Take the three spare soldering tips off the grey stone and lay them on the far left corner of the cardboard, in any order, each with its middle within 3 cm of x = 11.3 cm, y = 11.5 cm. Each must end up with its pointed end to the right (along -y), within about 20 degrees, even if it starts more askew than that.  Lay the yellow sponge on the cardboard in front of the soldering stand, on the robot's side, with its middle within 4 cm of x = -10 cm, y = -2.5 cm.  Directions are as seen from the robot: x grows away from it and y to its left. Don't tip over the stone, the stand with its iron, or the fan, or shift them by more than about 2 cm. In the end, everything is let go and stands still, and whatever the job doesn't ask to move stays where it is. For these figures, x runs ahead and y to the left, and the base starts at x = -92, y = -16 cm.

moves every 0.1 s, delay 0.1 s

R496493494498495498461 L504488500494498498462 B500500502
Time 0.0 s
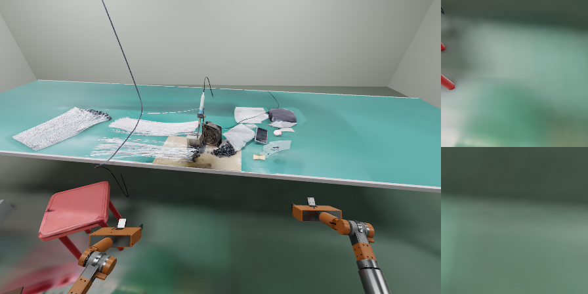C536 R599689391500567574600500499089e604653258 L400703371498567574600501502088e398656239 E500537

R489487487495489495462 L510477499487497496462
R487480484493485493472 L513466502485496494472
R486476481492483492484 L513463503483496494484
R486474481493483492494 L513461504483496494494
R486474480493482492500 L514460504484495494500
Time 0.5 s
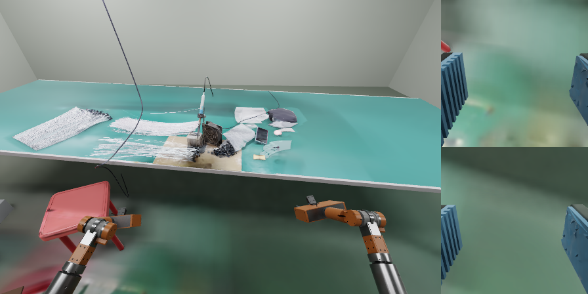C536 R594680383491576565597492522053e612651262 L404690371500585553599494510052e399653258 E500537

R486474480492482492500 L515461504484495494500
R486474481492482492500 L515462504483496494500
R486474481493482492500 L515463503483496494500
R486473481493482492500 L516464503483495494500
R486474481492482492500 L517466503483495494500
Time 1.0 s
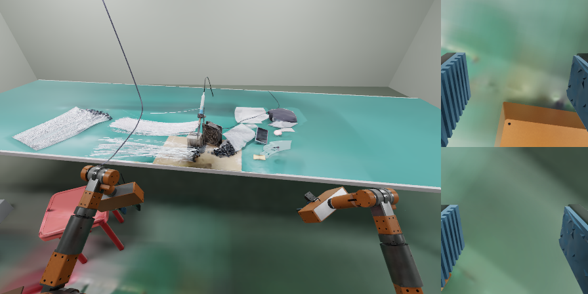C536 R587666371484586548582485555051e621645273 L411670371507597523597487522050e405640288 E500537

R486474482492483492500 L519466503483496494500
R485473482493482492500 L521467503486488495500
R485473481493482492500 L524466503489481497500
R486474481492483492500 L528467502492475498500
R485474482492482492500 L530468502494469499500
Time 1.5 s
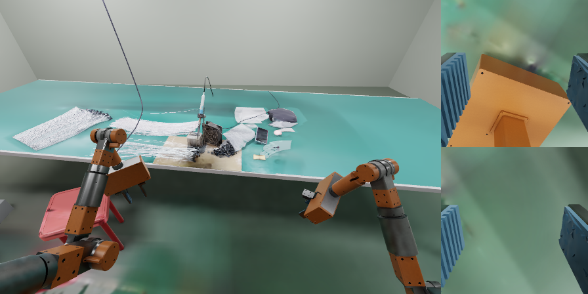C536 R581652360485595528557485581051e622635290 L421653373515599501586487550050e416623308 E500537

R485474482493482492500 L533470502495469500500
R485474481493482492500 L536472502495469500500
R485475481492482493500 L536474502495469500500
R485474482492482493500 L537474501495468500500
R487477484493485493500 L535476501495470500500
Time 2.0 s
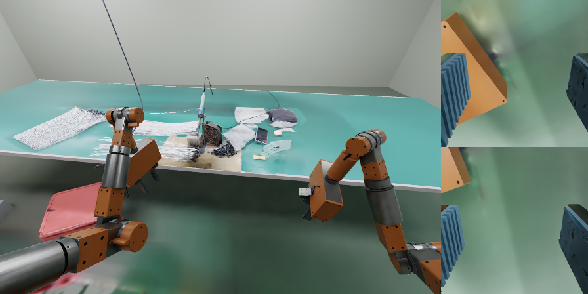C536 R575638349493599509526493596051e616624306 L438637375515599501540493591050e436611313 E500537

R490482486495487494500 L531478500495473500500
R491487490496490496500 L524483500496481500500
R493492494497493497500 L517489500498488500500e508492501
R496497497499496498500 L509495499499494500500e500499501
R498500499 L502500498
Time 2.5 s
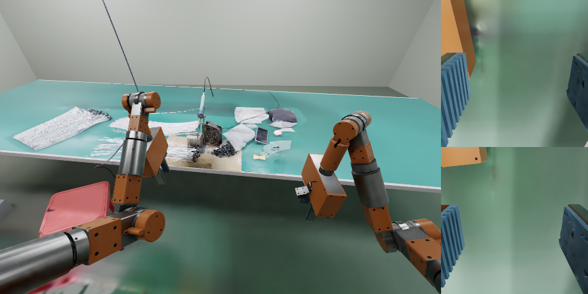C536 R571630343500600500508500600051e610617314 L450628376516599501502499600050e448602314 E500537

R499501499 L501501498
R499501499 L501501498
R498502500 L500501498
L501501498
hold
hold
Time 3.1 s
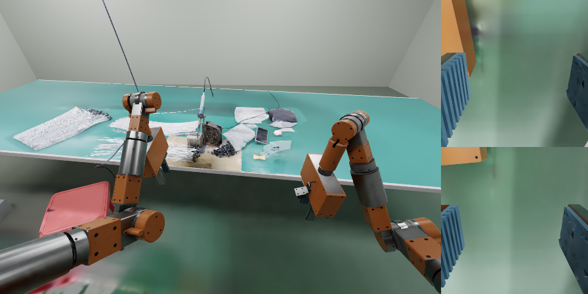C536 R570630343501600500507500600051e610616315 L450628376516599500502499600050e448602315 E500537

hold
B505501500
B510502500
B515503500
B518504500
B518505500
B518505500
B518505500
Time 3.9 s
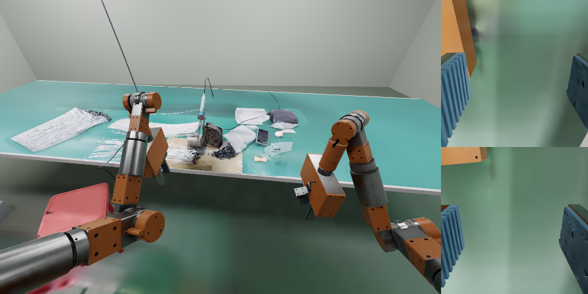C536 R570634346501600500507500600051e610621318 L450632379516599500502500600050e448606317 E500537

B518505500
B518504500
B518504500
B519504500
B519505500
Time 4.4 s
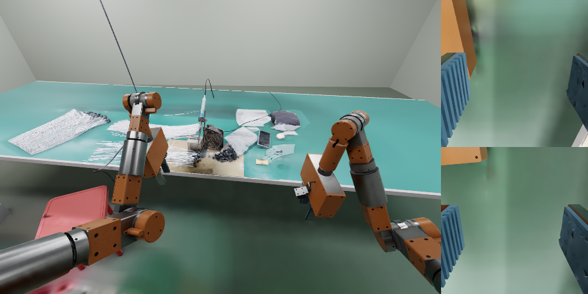C537 R566630342501600500507500600051e605616313 L446628376516599500503500600050e443602314 E500537

B519505500
B519505500
B518505500
B518505500
B518505500
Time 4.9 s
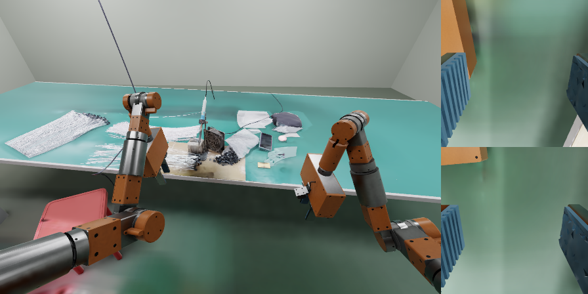C537 R571631342501600500507500600051e610618313 L451630376516599500503500600050e448603314 E500537

B518504500
B518504500
B518504500
B518505500
B519505500
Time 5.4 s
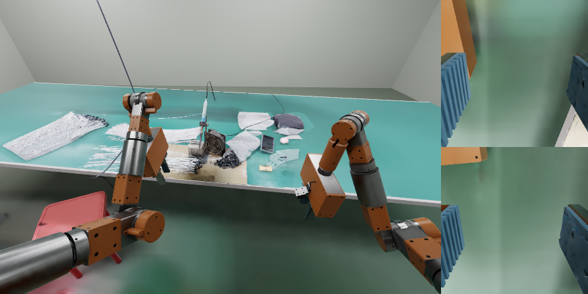C536 R574631340501600500507500600051e613617311 L454629373516599500502500600050e451603312 E500537

B519505500
B519505500
B519504500
B518504500
B518504500
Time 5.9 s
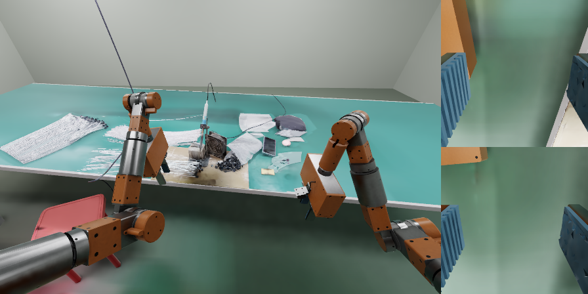C536 R569628344501600500507500600051e608615316 L449626378516599500503500600050e446600317 E500537

B518505500
B518505500
B518505500
B518505500
B518505500
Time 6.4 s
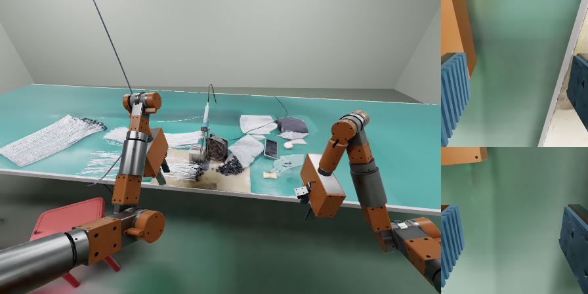C537 R569632342501600500507500600051e609618313 L449630376516599500503500600050e447604314 E500537

B519505500
B519504500
B519504500
B519504500
B518505500
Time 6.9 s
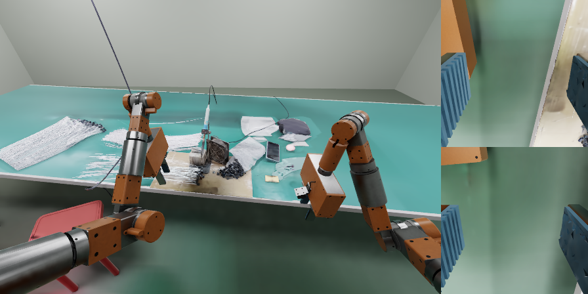C537 R571631340501600500508500600051e610617312 L451629375516599500503500600050e448603313 E500537

B518505500
B518505500
B518505500
B518504500
B519504500
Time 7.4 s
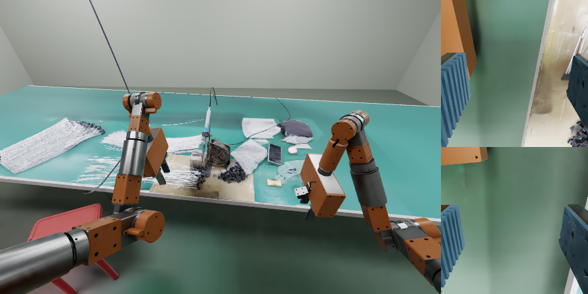C537 R571633341501600500507500600051e611619313 L451631374516599500502500600050e449605313 E500537

B519504500
B519505500
B518505500
B518505500
B518505500
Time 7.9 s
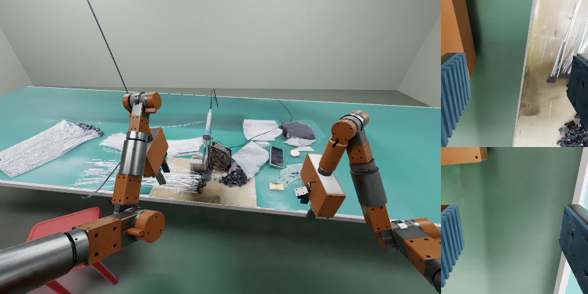C536 R569629343501600500507500600051e608616315 L449628377516599500502500600050e446601315 E500537

B518505500
B518505500
B518504500
B518504500
B519504500
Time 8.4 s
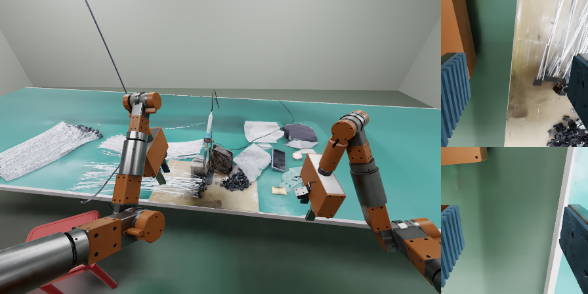C536 R568630343501600500507500600051e607616315 L448628377516599500503500600050e445602316 E500537

B519505500
B519505500
B519505500
B518505500
B518505500
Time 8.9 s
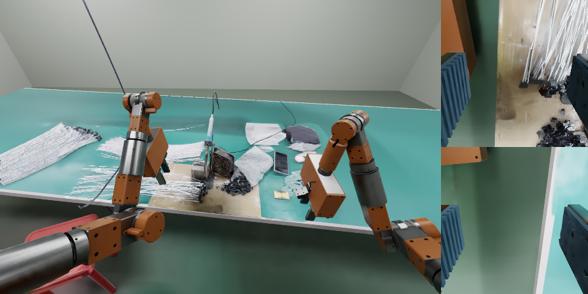C536 R569630344501600500507500600051e608616315 L449628378516599500503500600050e446602316 E500537

B518504500
B518504500
B518504500
B518505500
B518505500
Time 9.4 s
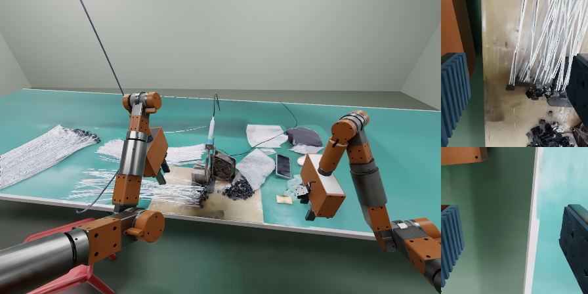C537 R569630347501600500507500600051e608617318 L449629381516599500503500600050e446603319 E500537

B519505500
B519505500
B519505500
B519504500
B518504500
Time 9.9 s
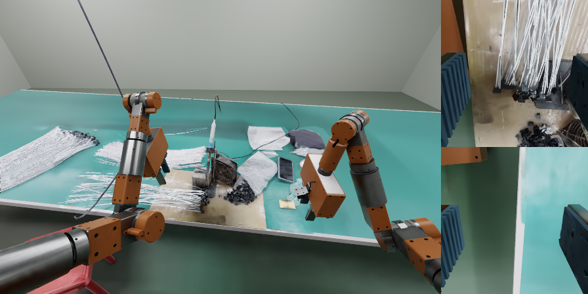C537 R571631346501600500505500600051e611617318 L450629377516599500501500600050e449603315 E500537

B518504500
B518505500
B518505500
B518505500
B519505500
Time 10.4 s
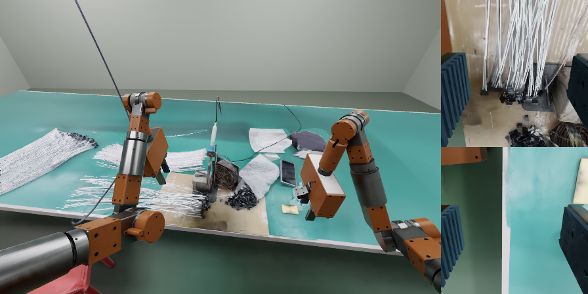C536 R571631342501600500507500600051e610617313 L451629376516599500503500600050e448603314 E500537

B519505500
B519504500
B518504500
B518504500
B518505500
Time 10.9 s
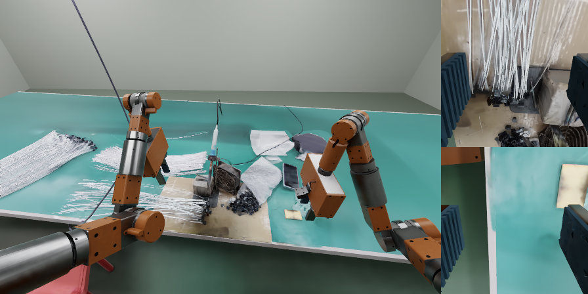C536 R571626344501600500505500600051e610613316 L450624375516599500501500600050e448598314 E500537

B518505500
B519505500
B519505500
B519505500
B518505500
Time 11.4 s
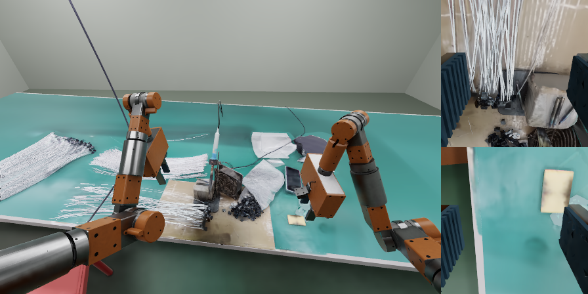C536 R570629343501600500507500600051e609616314 L450627376516599500502500600050e447601314 E500537

B518504500
B518504500
B518504500
B518505500
B518505500
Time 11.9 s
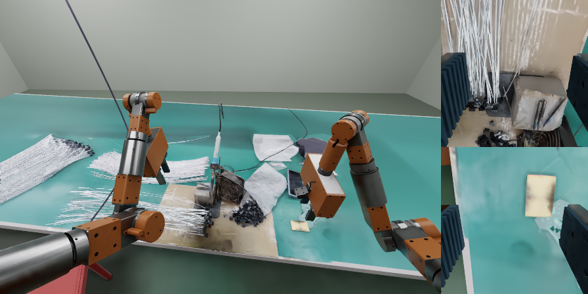C537 R573630346501600500507500600051e612617318 L453628380516599500502500600050e450602318 E500537

B518505500
B519505500
B519504500
B514503500
B509502500
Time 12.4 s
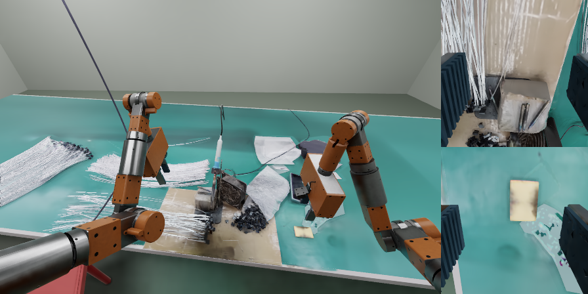C536 R568629341501600500507500600051e607616312 L448627375516599500503500600050e445601313 E500537

hold
hold
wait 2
L505500504501502500500e499499501
L518502512502508502500e497496504
L534506518502514503500e494491508
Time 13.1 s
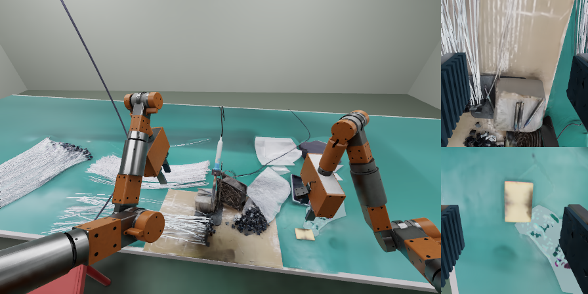C536 R568629341501600500507500600051e607616312 L450628375515599500506499600050e445600313 E500537

L544512518501517504500e493488510
L545520512499517505500e492486511
L540527506497515505500e492486511
L528530501497511504500e493488509
L516527498496507504500e494490507
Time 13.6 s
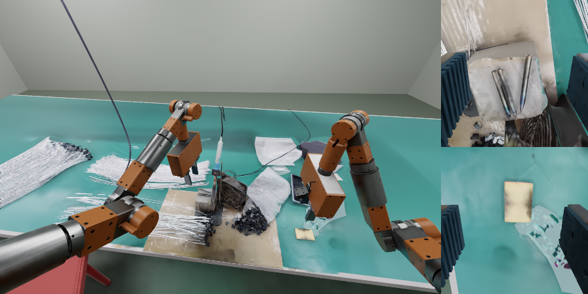C536 R568629341501600500507500600051e607616312 L473638382508600495535501594050e441594318 E500537

L506517498497503503500e497493504
L501505500e499498501
hold
hold
hold
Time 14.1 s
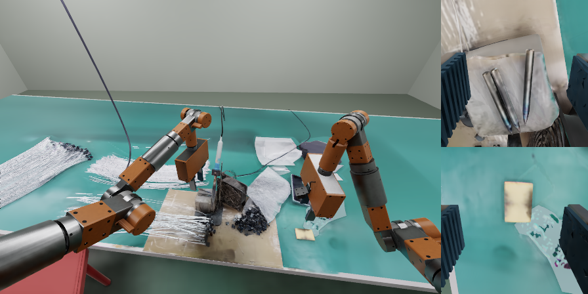C536 R568629341501600500507500600051e607616312 L476644382505600492539506592050e440592320 E500537

hold
L501505501500500498464
L502509503501501497464
L501510503501502497474
L501511503500502497486
L501511502500501498495
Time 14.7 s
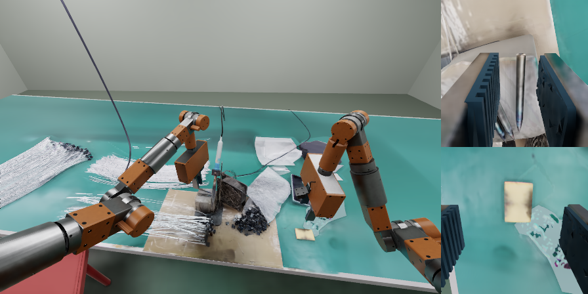C536 R568629341501600500507500600051e607616312 L477647383508599493541503591018e439594320 E500537

L500511501
L500508500
L500505499
L500502500
Le496498502
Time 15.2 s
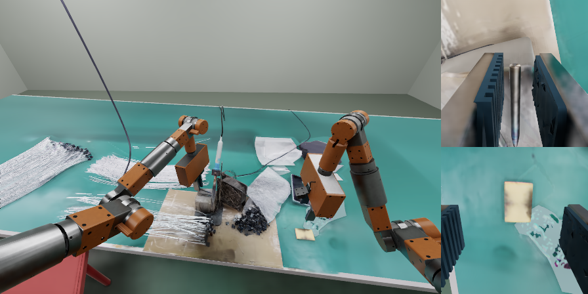C536 R568629341501600500507500600051e607616312 L477651383510599493541502591014e438595319 E500537

hold
hold
hold
hold
L500500500500500500495
L500501500500500500495
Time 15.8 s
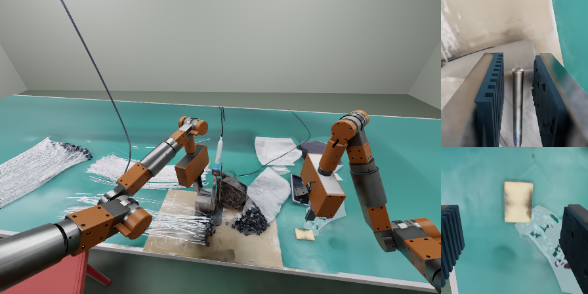C536 R568629341501600500507500600051e607616312 L477652383510599492542503591013e437595319 E500537

L500500500500500500494
L500500500500500500495
L500500500500500500495
L500500500500500500495
hold
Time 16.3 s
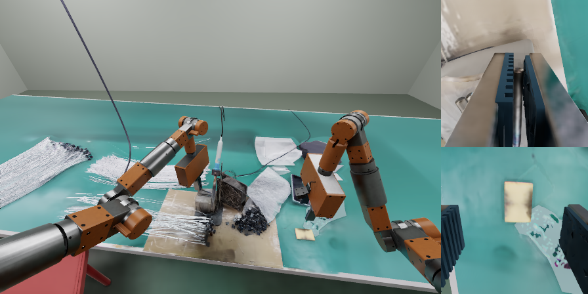C536 R568629341501600500507500600051e607616312 L477652383510599493542503591005e437595319 E500537

L499492500500500500505
L498483500
L484485499500494500500
L470492498501488500500
L458499498502483500500
L449505496501480501500
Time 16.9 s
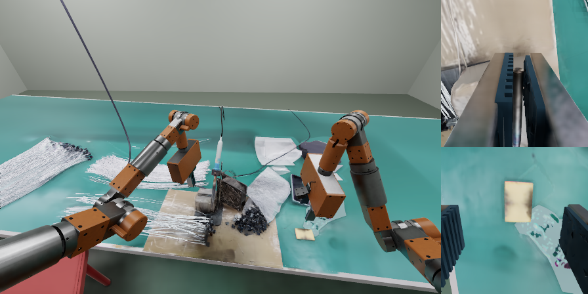C536 R568629341501600500507500600051e607616312 L468646383511599495530501595005e432600319 E500537

L450509496501479500500
L454514496502479500500
L470524497501488500500
L484532498
L493531498
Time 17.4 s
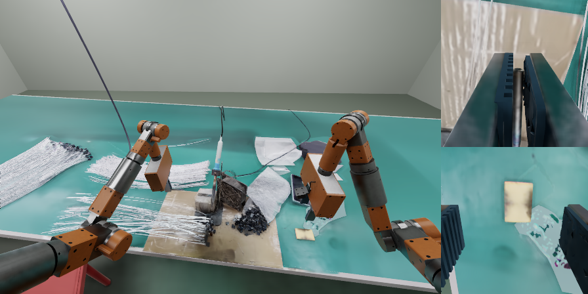C536 R568629341501600500507500600051e607616312 L446654381511599501499499600005e421614313 E500537

L498526499
L500519499
L500512499
L500507500
L500505500
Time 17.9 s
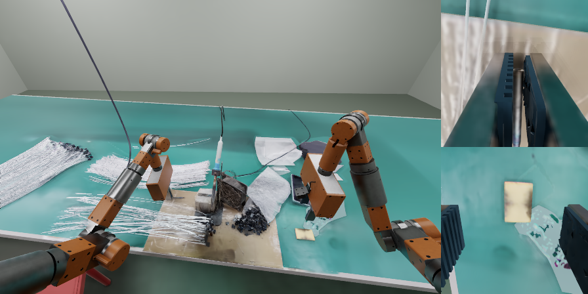C536 R568629341501600500507500600051e607616312 L446664381511599500499500600005e420619310 E500537

L500502500
hold
hold
hold
L500497500500500500540
L500493500500500500540
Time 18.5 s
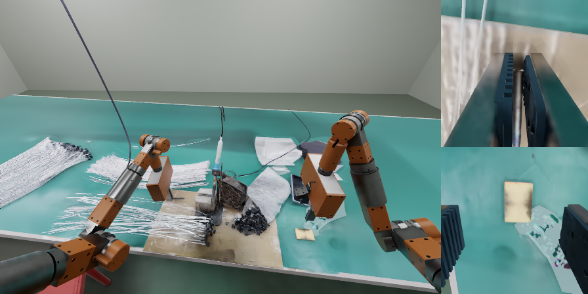C536 R568629341501600500507500600051e607616312 L445665381511599500499500600009e420618310 E500537

L501481500500500500536
L503470501500500500523
L507459501500500500511
L509452500
L524457499500502500500
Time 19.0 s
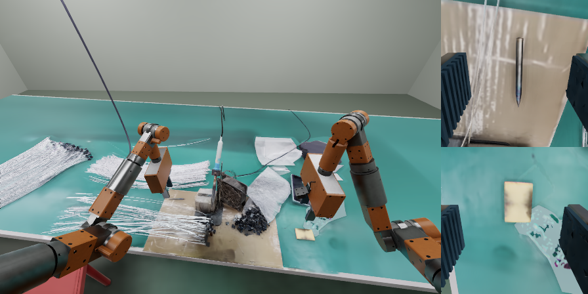C536 R568629341501600500507500600051e607616312 L446651380510600499499501600049e423613313 E500537

L537467496500503500500
L545480493500505499500
L549491492499505499500
L547498491498505500500
L547500492499506500500
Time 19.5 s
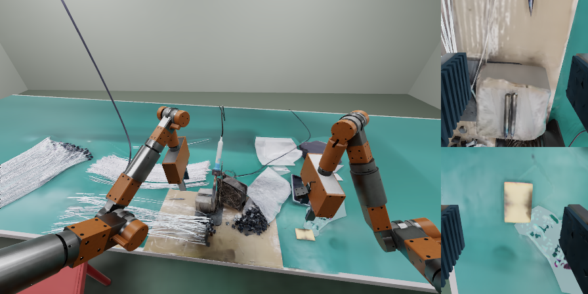C536 R568629341501600500507500600051e607616312 L467639377510599497506502600049e435604316 E500537

L532506494499504500500
L518510496
L508511498
L503510499e493504501
L500506500e491503503
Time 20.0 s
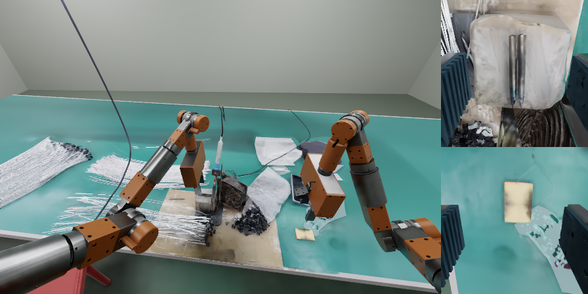C536 R568629341501600500507500600051e607616312 L480643375511599496511503599049e441602315 E500537

L497504501
hold
hold
hold
hold
L500505499500499500471
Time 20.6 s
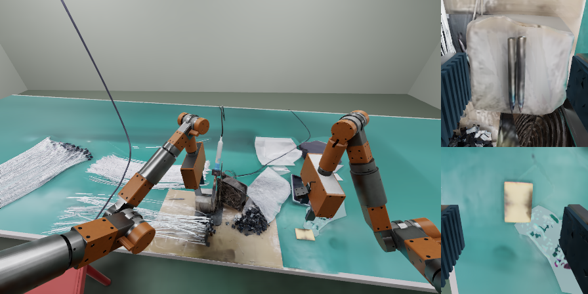C536 R568629341501600500507500600051e607616312 L480644375510599496511503599049e440603315 E500537

L500510499500499500471
L500512499500499500480
L499512499500499500493
L500512499
L500511499
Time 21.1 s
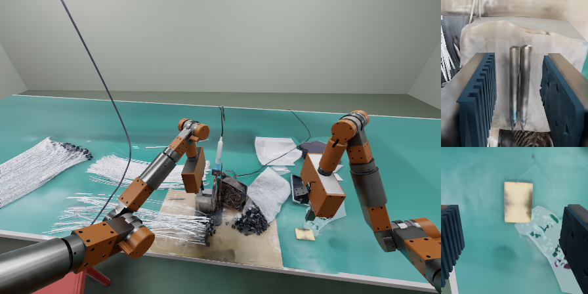C536 R568629341501600500507500600051e607616312 L480649375511599496509503600022e439605314 E500537

L500507500e493503501
L500505500e492501503
L498502500
L499500500
hold
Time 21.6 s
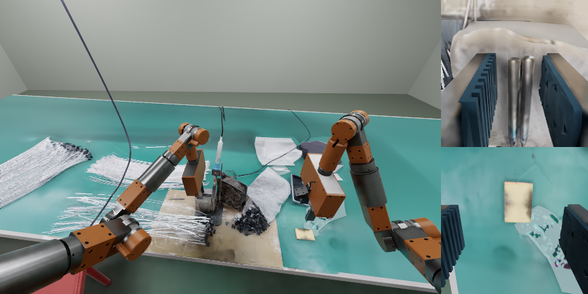C536 R568629341501600500507500600051e607616312 L480652375511599496509503600021e437606314 E500537

hold
hold
L500500500500500500485
L500500500500500500485
L500500500500500500494
hold
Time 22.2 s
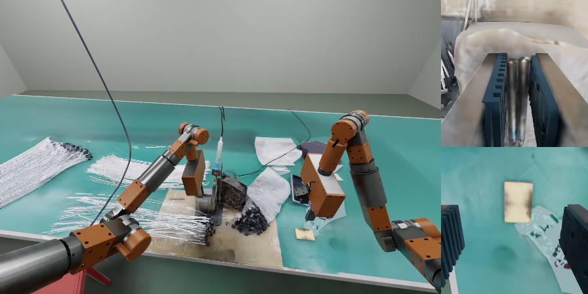C536 R568629341501600500507500600051e607616312 L480652375511599496509503600011e437606314 E500537

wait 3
L500499500
L500497500
L500496500
L497489501
L493482502
L478488510501498500490
L464498517502497500490
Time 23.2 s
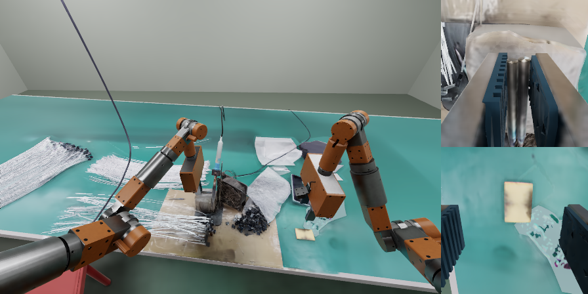C536 R568629341501600500507500600051e607616312 L477647376511599496509503600010e435605315 E500537

L454502521501496500504
L452503522501495500500
L454507521502495501490
L456512519502496501490
L473522512501498500504
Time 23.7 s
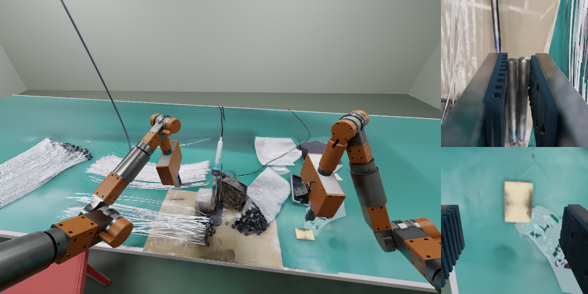C536 R568629341501600500507500600051e607616312 L453649386510599500501500600010e422606318 E500537

L485530506
L494529501499500500490
L499526500
L500519499500500500504
L500511499
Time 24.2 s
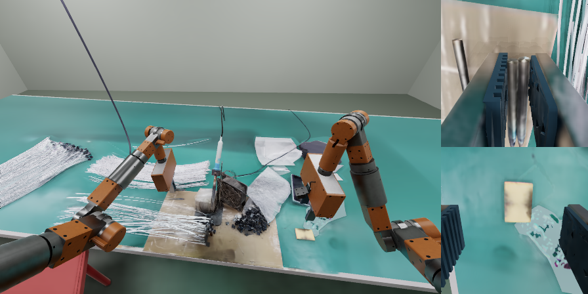C536 R568629341501600500507500600051e607616312 L448663389511599500500500600010e417609317 E500537

L500507500500500500490
L499504500
L500502500500500500504
hold
L500500500500500500490
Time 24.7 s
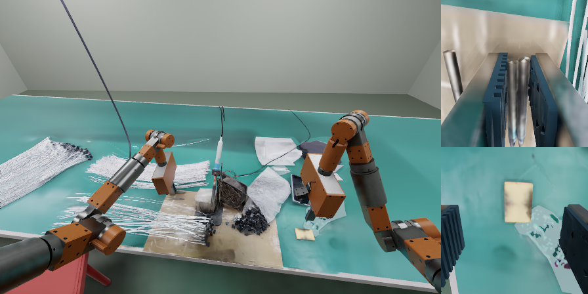C536 R568629341501600500507500600051e607616312 L448666389511599500499500600010e417610316 E500537

hold
R504512500500501500505 L500499500500500500514
R507524501500501501505 L500499500500500500508
R511535501 L500496500
R514544501 L500492500
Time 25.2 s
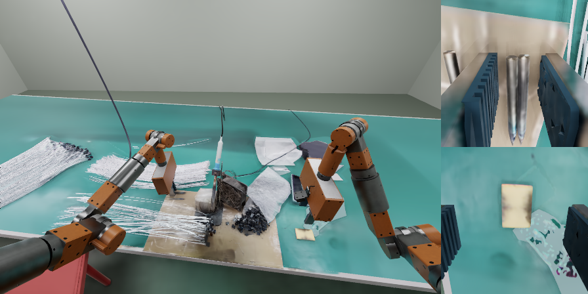C536 R569636341499600501507499600055e610619308 L448666389511599500499500600019e417610316 E500537

R514544500 L499481500
R513541500 L497471500
R508532499 L495461501
R504522499 L494456501
R502515499 L494461502
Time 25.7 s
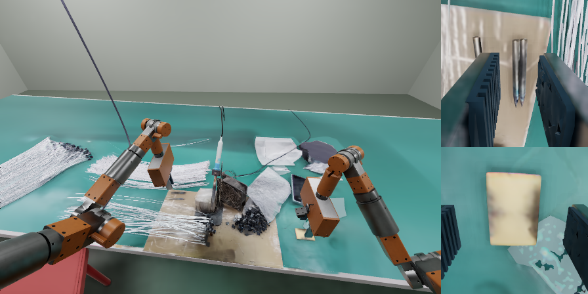C536 R574656342499600501508499600055e618628297 L446652388510599500500500600018e417606318 E500537

R501510499 L495469502
R500506500 L497478501
R500504500 L498485501
R500502500 L499492500
L500497500
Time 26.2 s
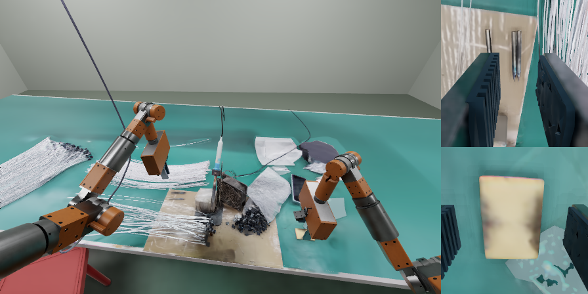C536 R575660342500600501508499600055e619630295 L444639389511599500500500600018e416600322 E500537

hold
hold
hold
R504507499499501500500 L500500500500500500540
R507513499 L500500500500500500540
R506514499 L500500500500500500532
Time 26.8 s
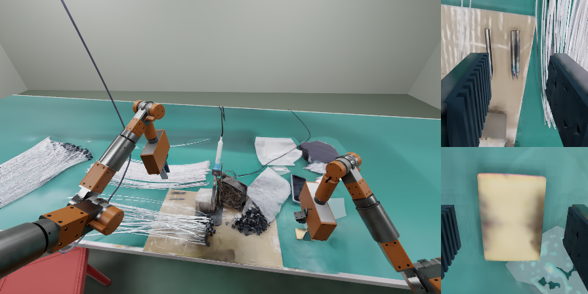C536 R576662342499600500508500600055e619630294 L444639389511599501500499600034e416600322 E500537

R504512499 L500500500500500500519
R502509499 L500500500500500500507
R501507499
R500505500
R500503500
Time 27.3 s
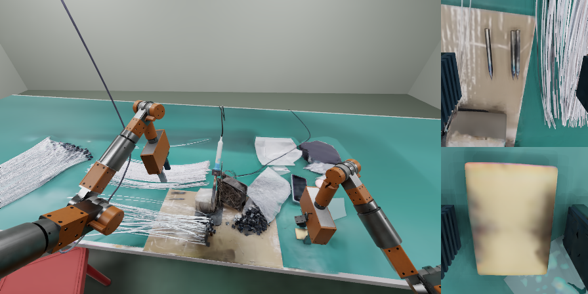C536 R577667342500600500508500600055e621632291 L444639389511599501500499600060e416600322 E500537

hold
hold
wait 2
R500500500500500500476
R500500500500500500476
R500500500500500500485
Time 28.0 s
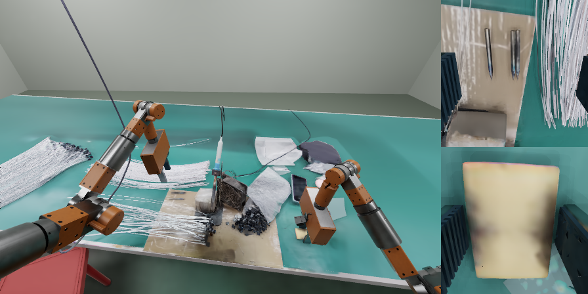C536 R577667342500600500508500600044e621632291 L444639389511599501500499600060e416600322 E500537

R500500500500500500490
R500500500500500500490
R500500500500500500491
R500492499
R500483499
R492476498
R484471496
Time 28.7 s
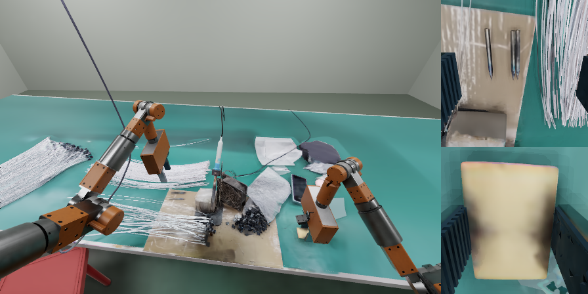C536 R577663341500600499509501600041e620631292 L444639389511599501500499600060e416600322 E500537

R466481496
R451492496
R445497495501500500490
R443499494
R443499493
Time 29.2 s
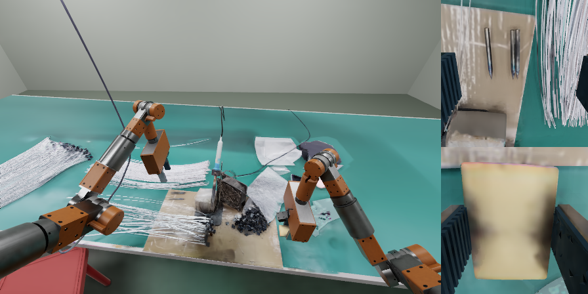C536 R556657338500600500510500600041e603630300 L444639389511599501500499600060e416600322 E500537

R444499493500500500490
R443499493
R444499493500500501490
R444500492
R444500491500500500490
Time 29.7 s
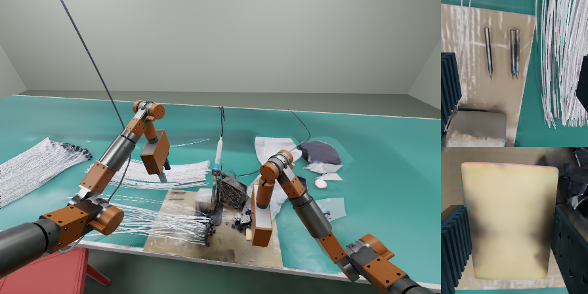C536 R526657335500600500511500599041e580629302 L444639389511599501500499600060e416600322 E500537

R444499491
R445499490500500500490
R448503491
R453507492499500500490
R471515494
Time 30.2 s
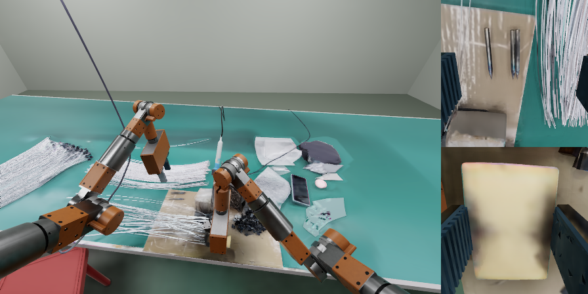C536 R498658331500600500511500599040e558625300 L444639389511599501500499600060e416600322 E500537

R489521496e493508487
R497518498e498509489
R499513499
R500508499
R500504500
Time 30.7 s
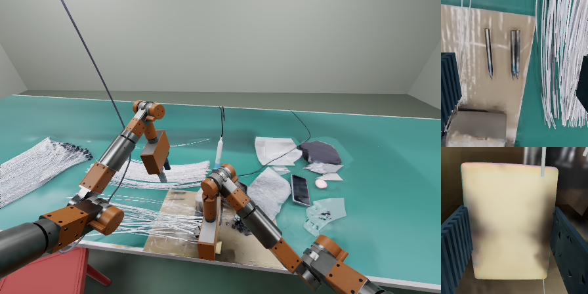C536 R492666330500600499512501599040e553626297 L444639389511599501500499600060e416600322 E500537

hold
hold
hold
hold
R500500500500500500516
R500499500500500500516
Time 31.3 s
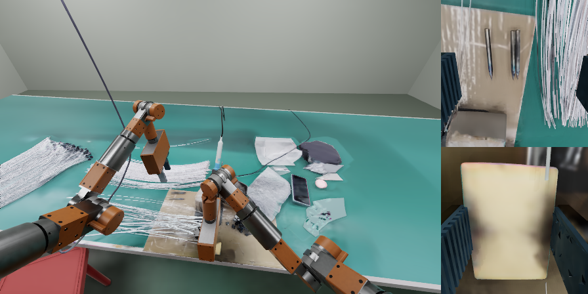C536 R492666330500600499512501599043e553626296 L444639389511599501500499600060e416600322 E500537

R500492499500500500509
R500486500
R500472501
R500458500
R499457501
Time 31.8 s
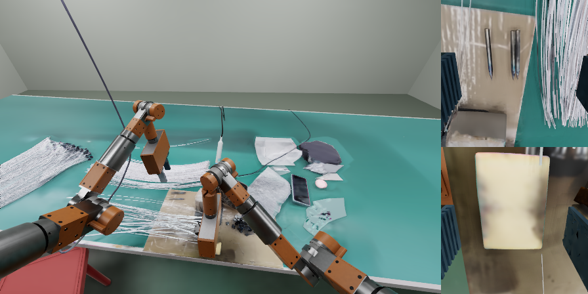C536 R493658329501600499512501599055e552623298 L444639389511599501500499600060e416600322 E500537

R499461501
R499471501
R499481501e492493501
R500490500e494498498
R499497499
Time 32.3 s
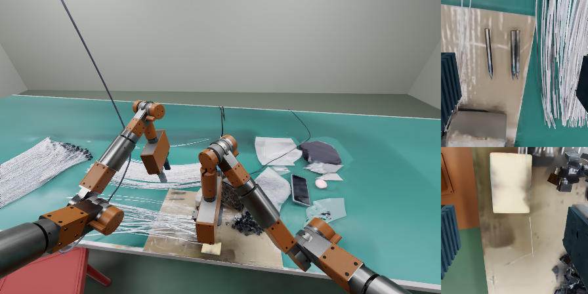C536 R492642330501600499512500599055e547616303 L444639389511599501500499600060e416600322 E500537

hold
hold
hold
hold
hold
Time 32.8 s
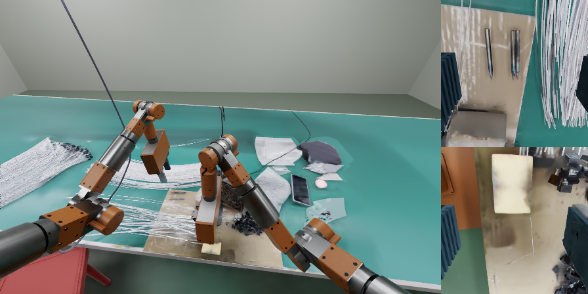C536 R492642330501600499512501599055e547616303 L444639389511599501500499600060e416600322 E500537

hold
hold
hold
hold
hold
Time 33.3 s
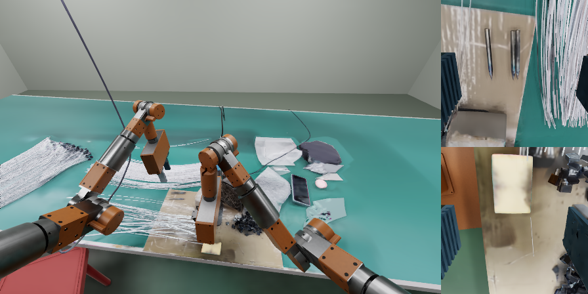C536 R492642330501600499512500599055e547616303 L444639389511599501500499600060e416600322 E500537

hold
hold
hold
hold
hold
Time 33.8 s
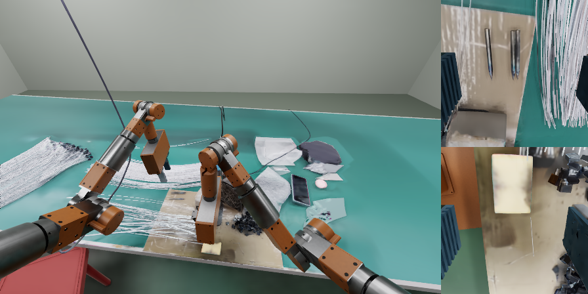C536 R492642330501600499512500599055e547616303 L444639389511599501500499600060e416600322 E500537

done
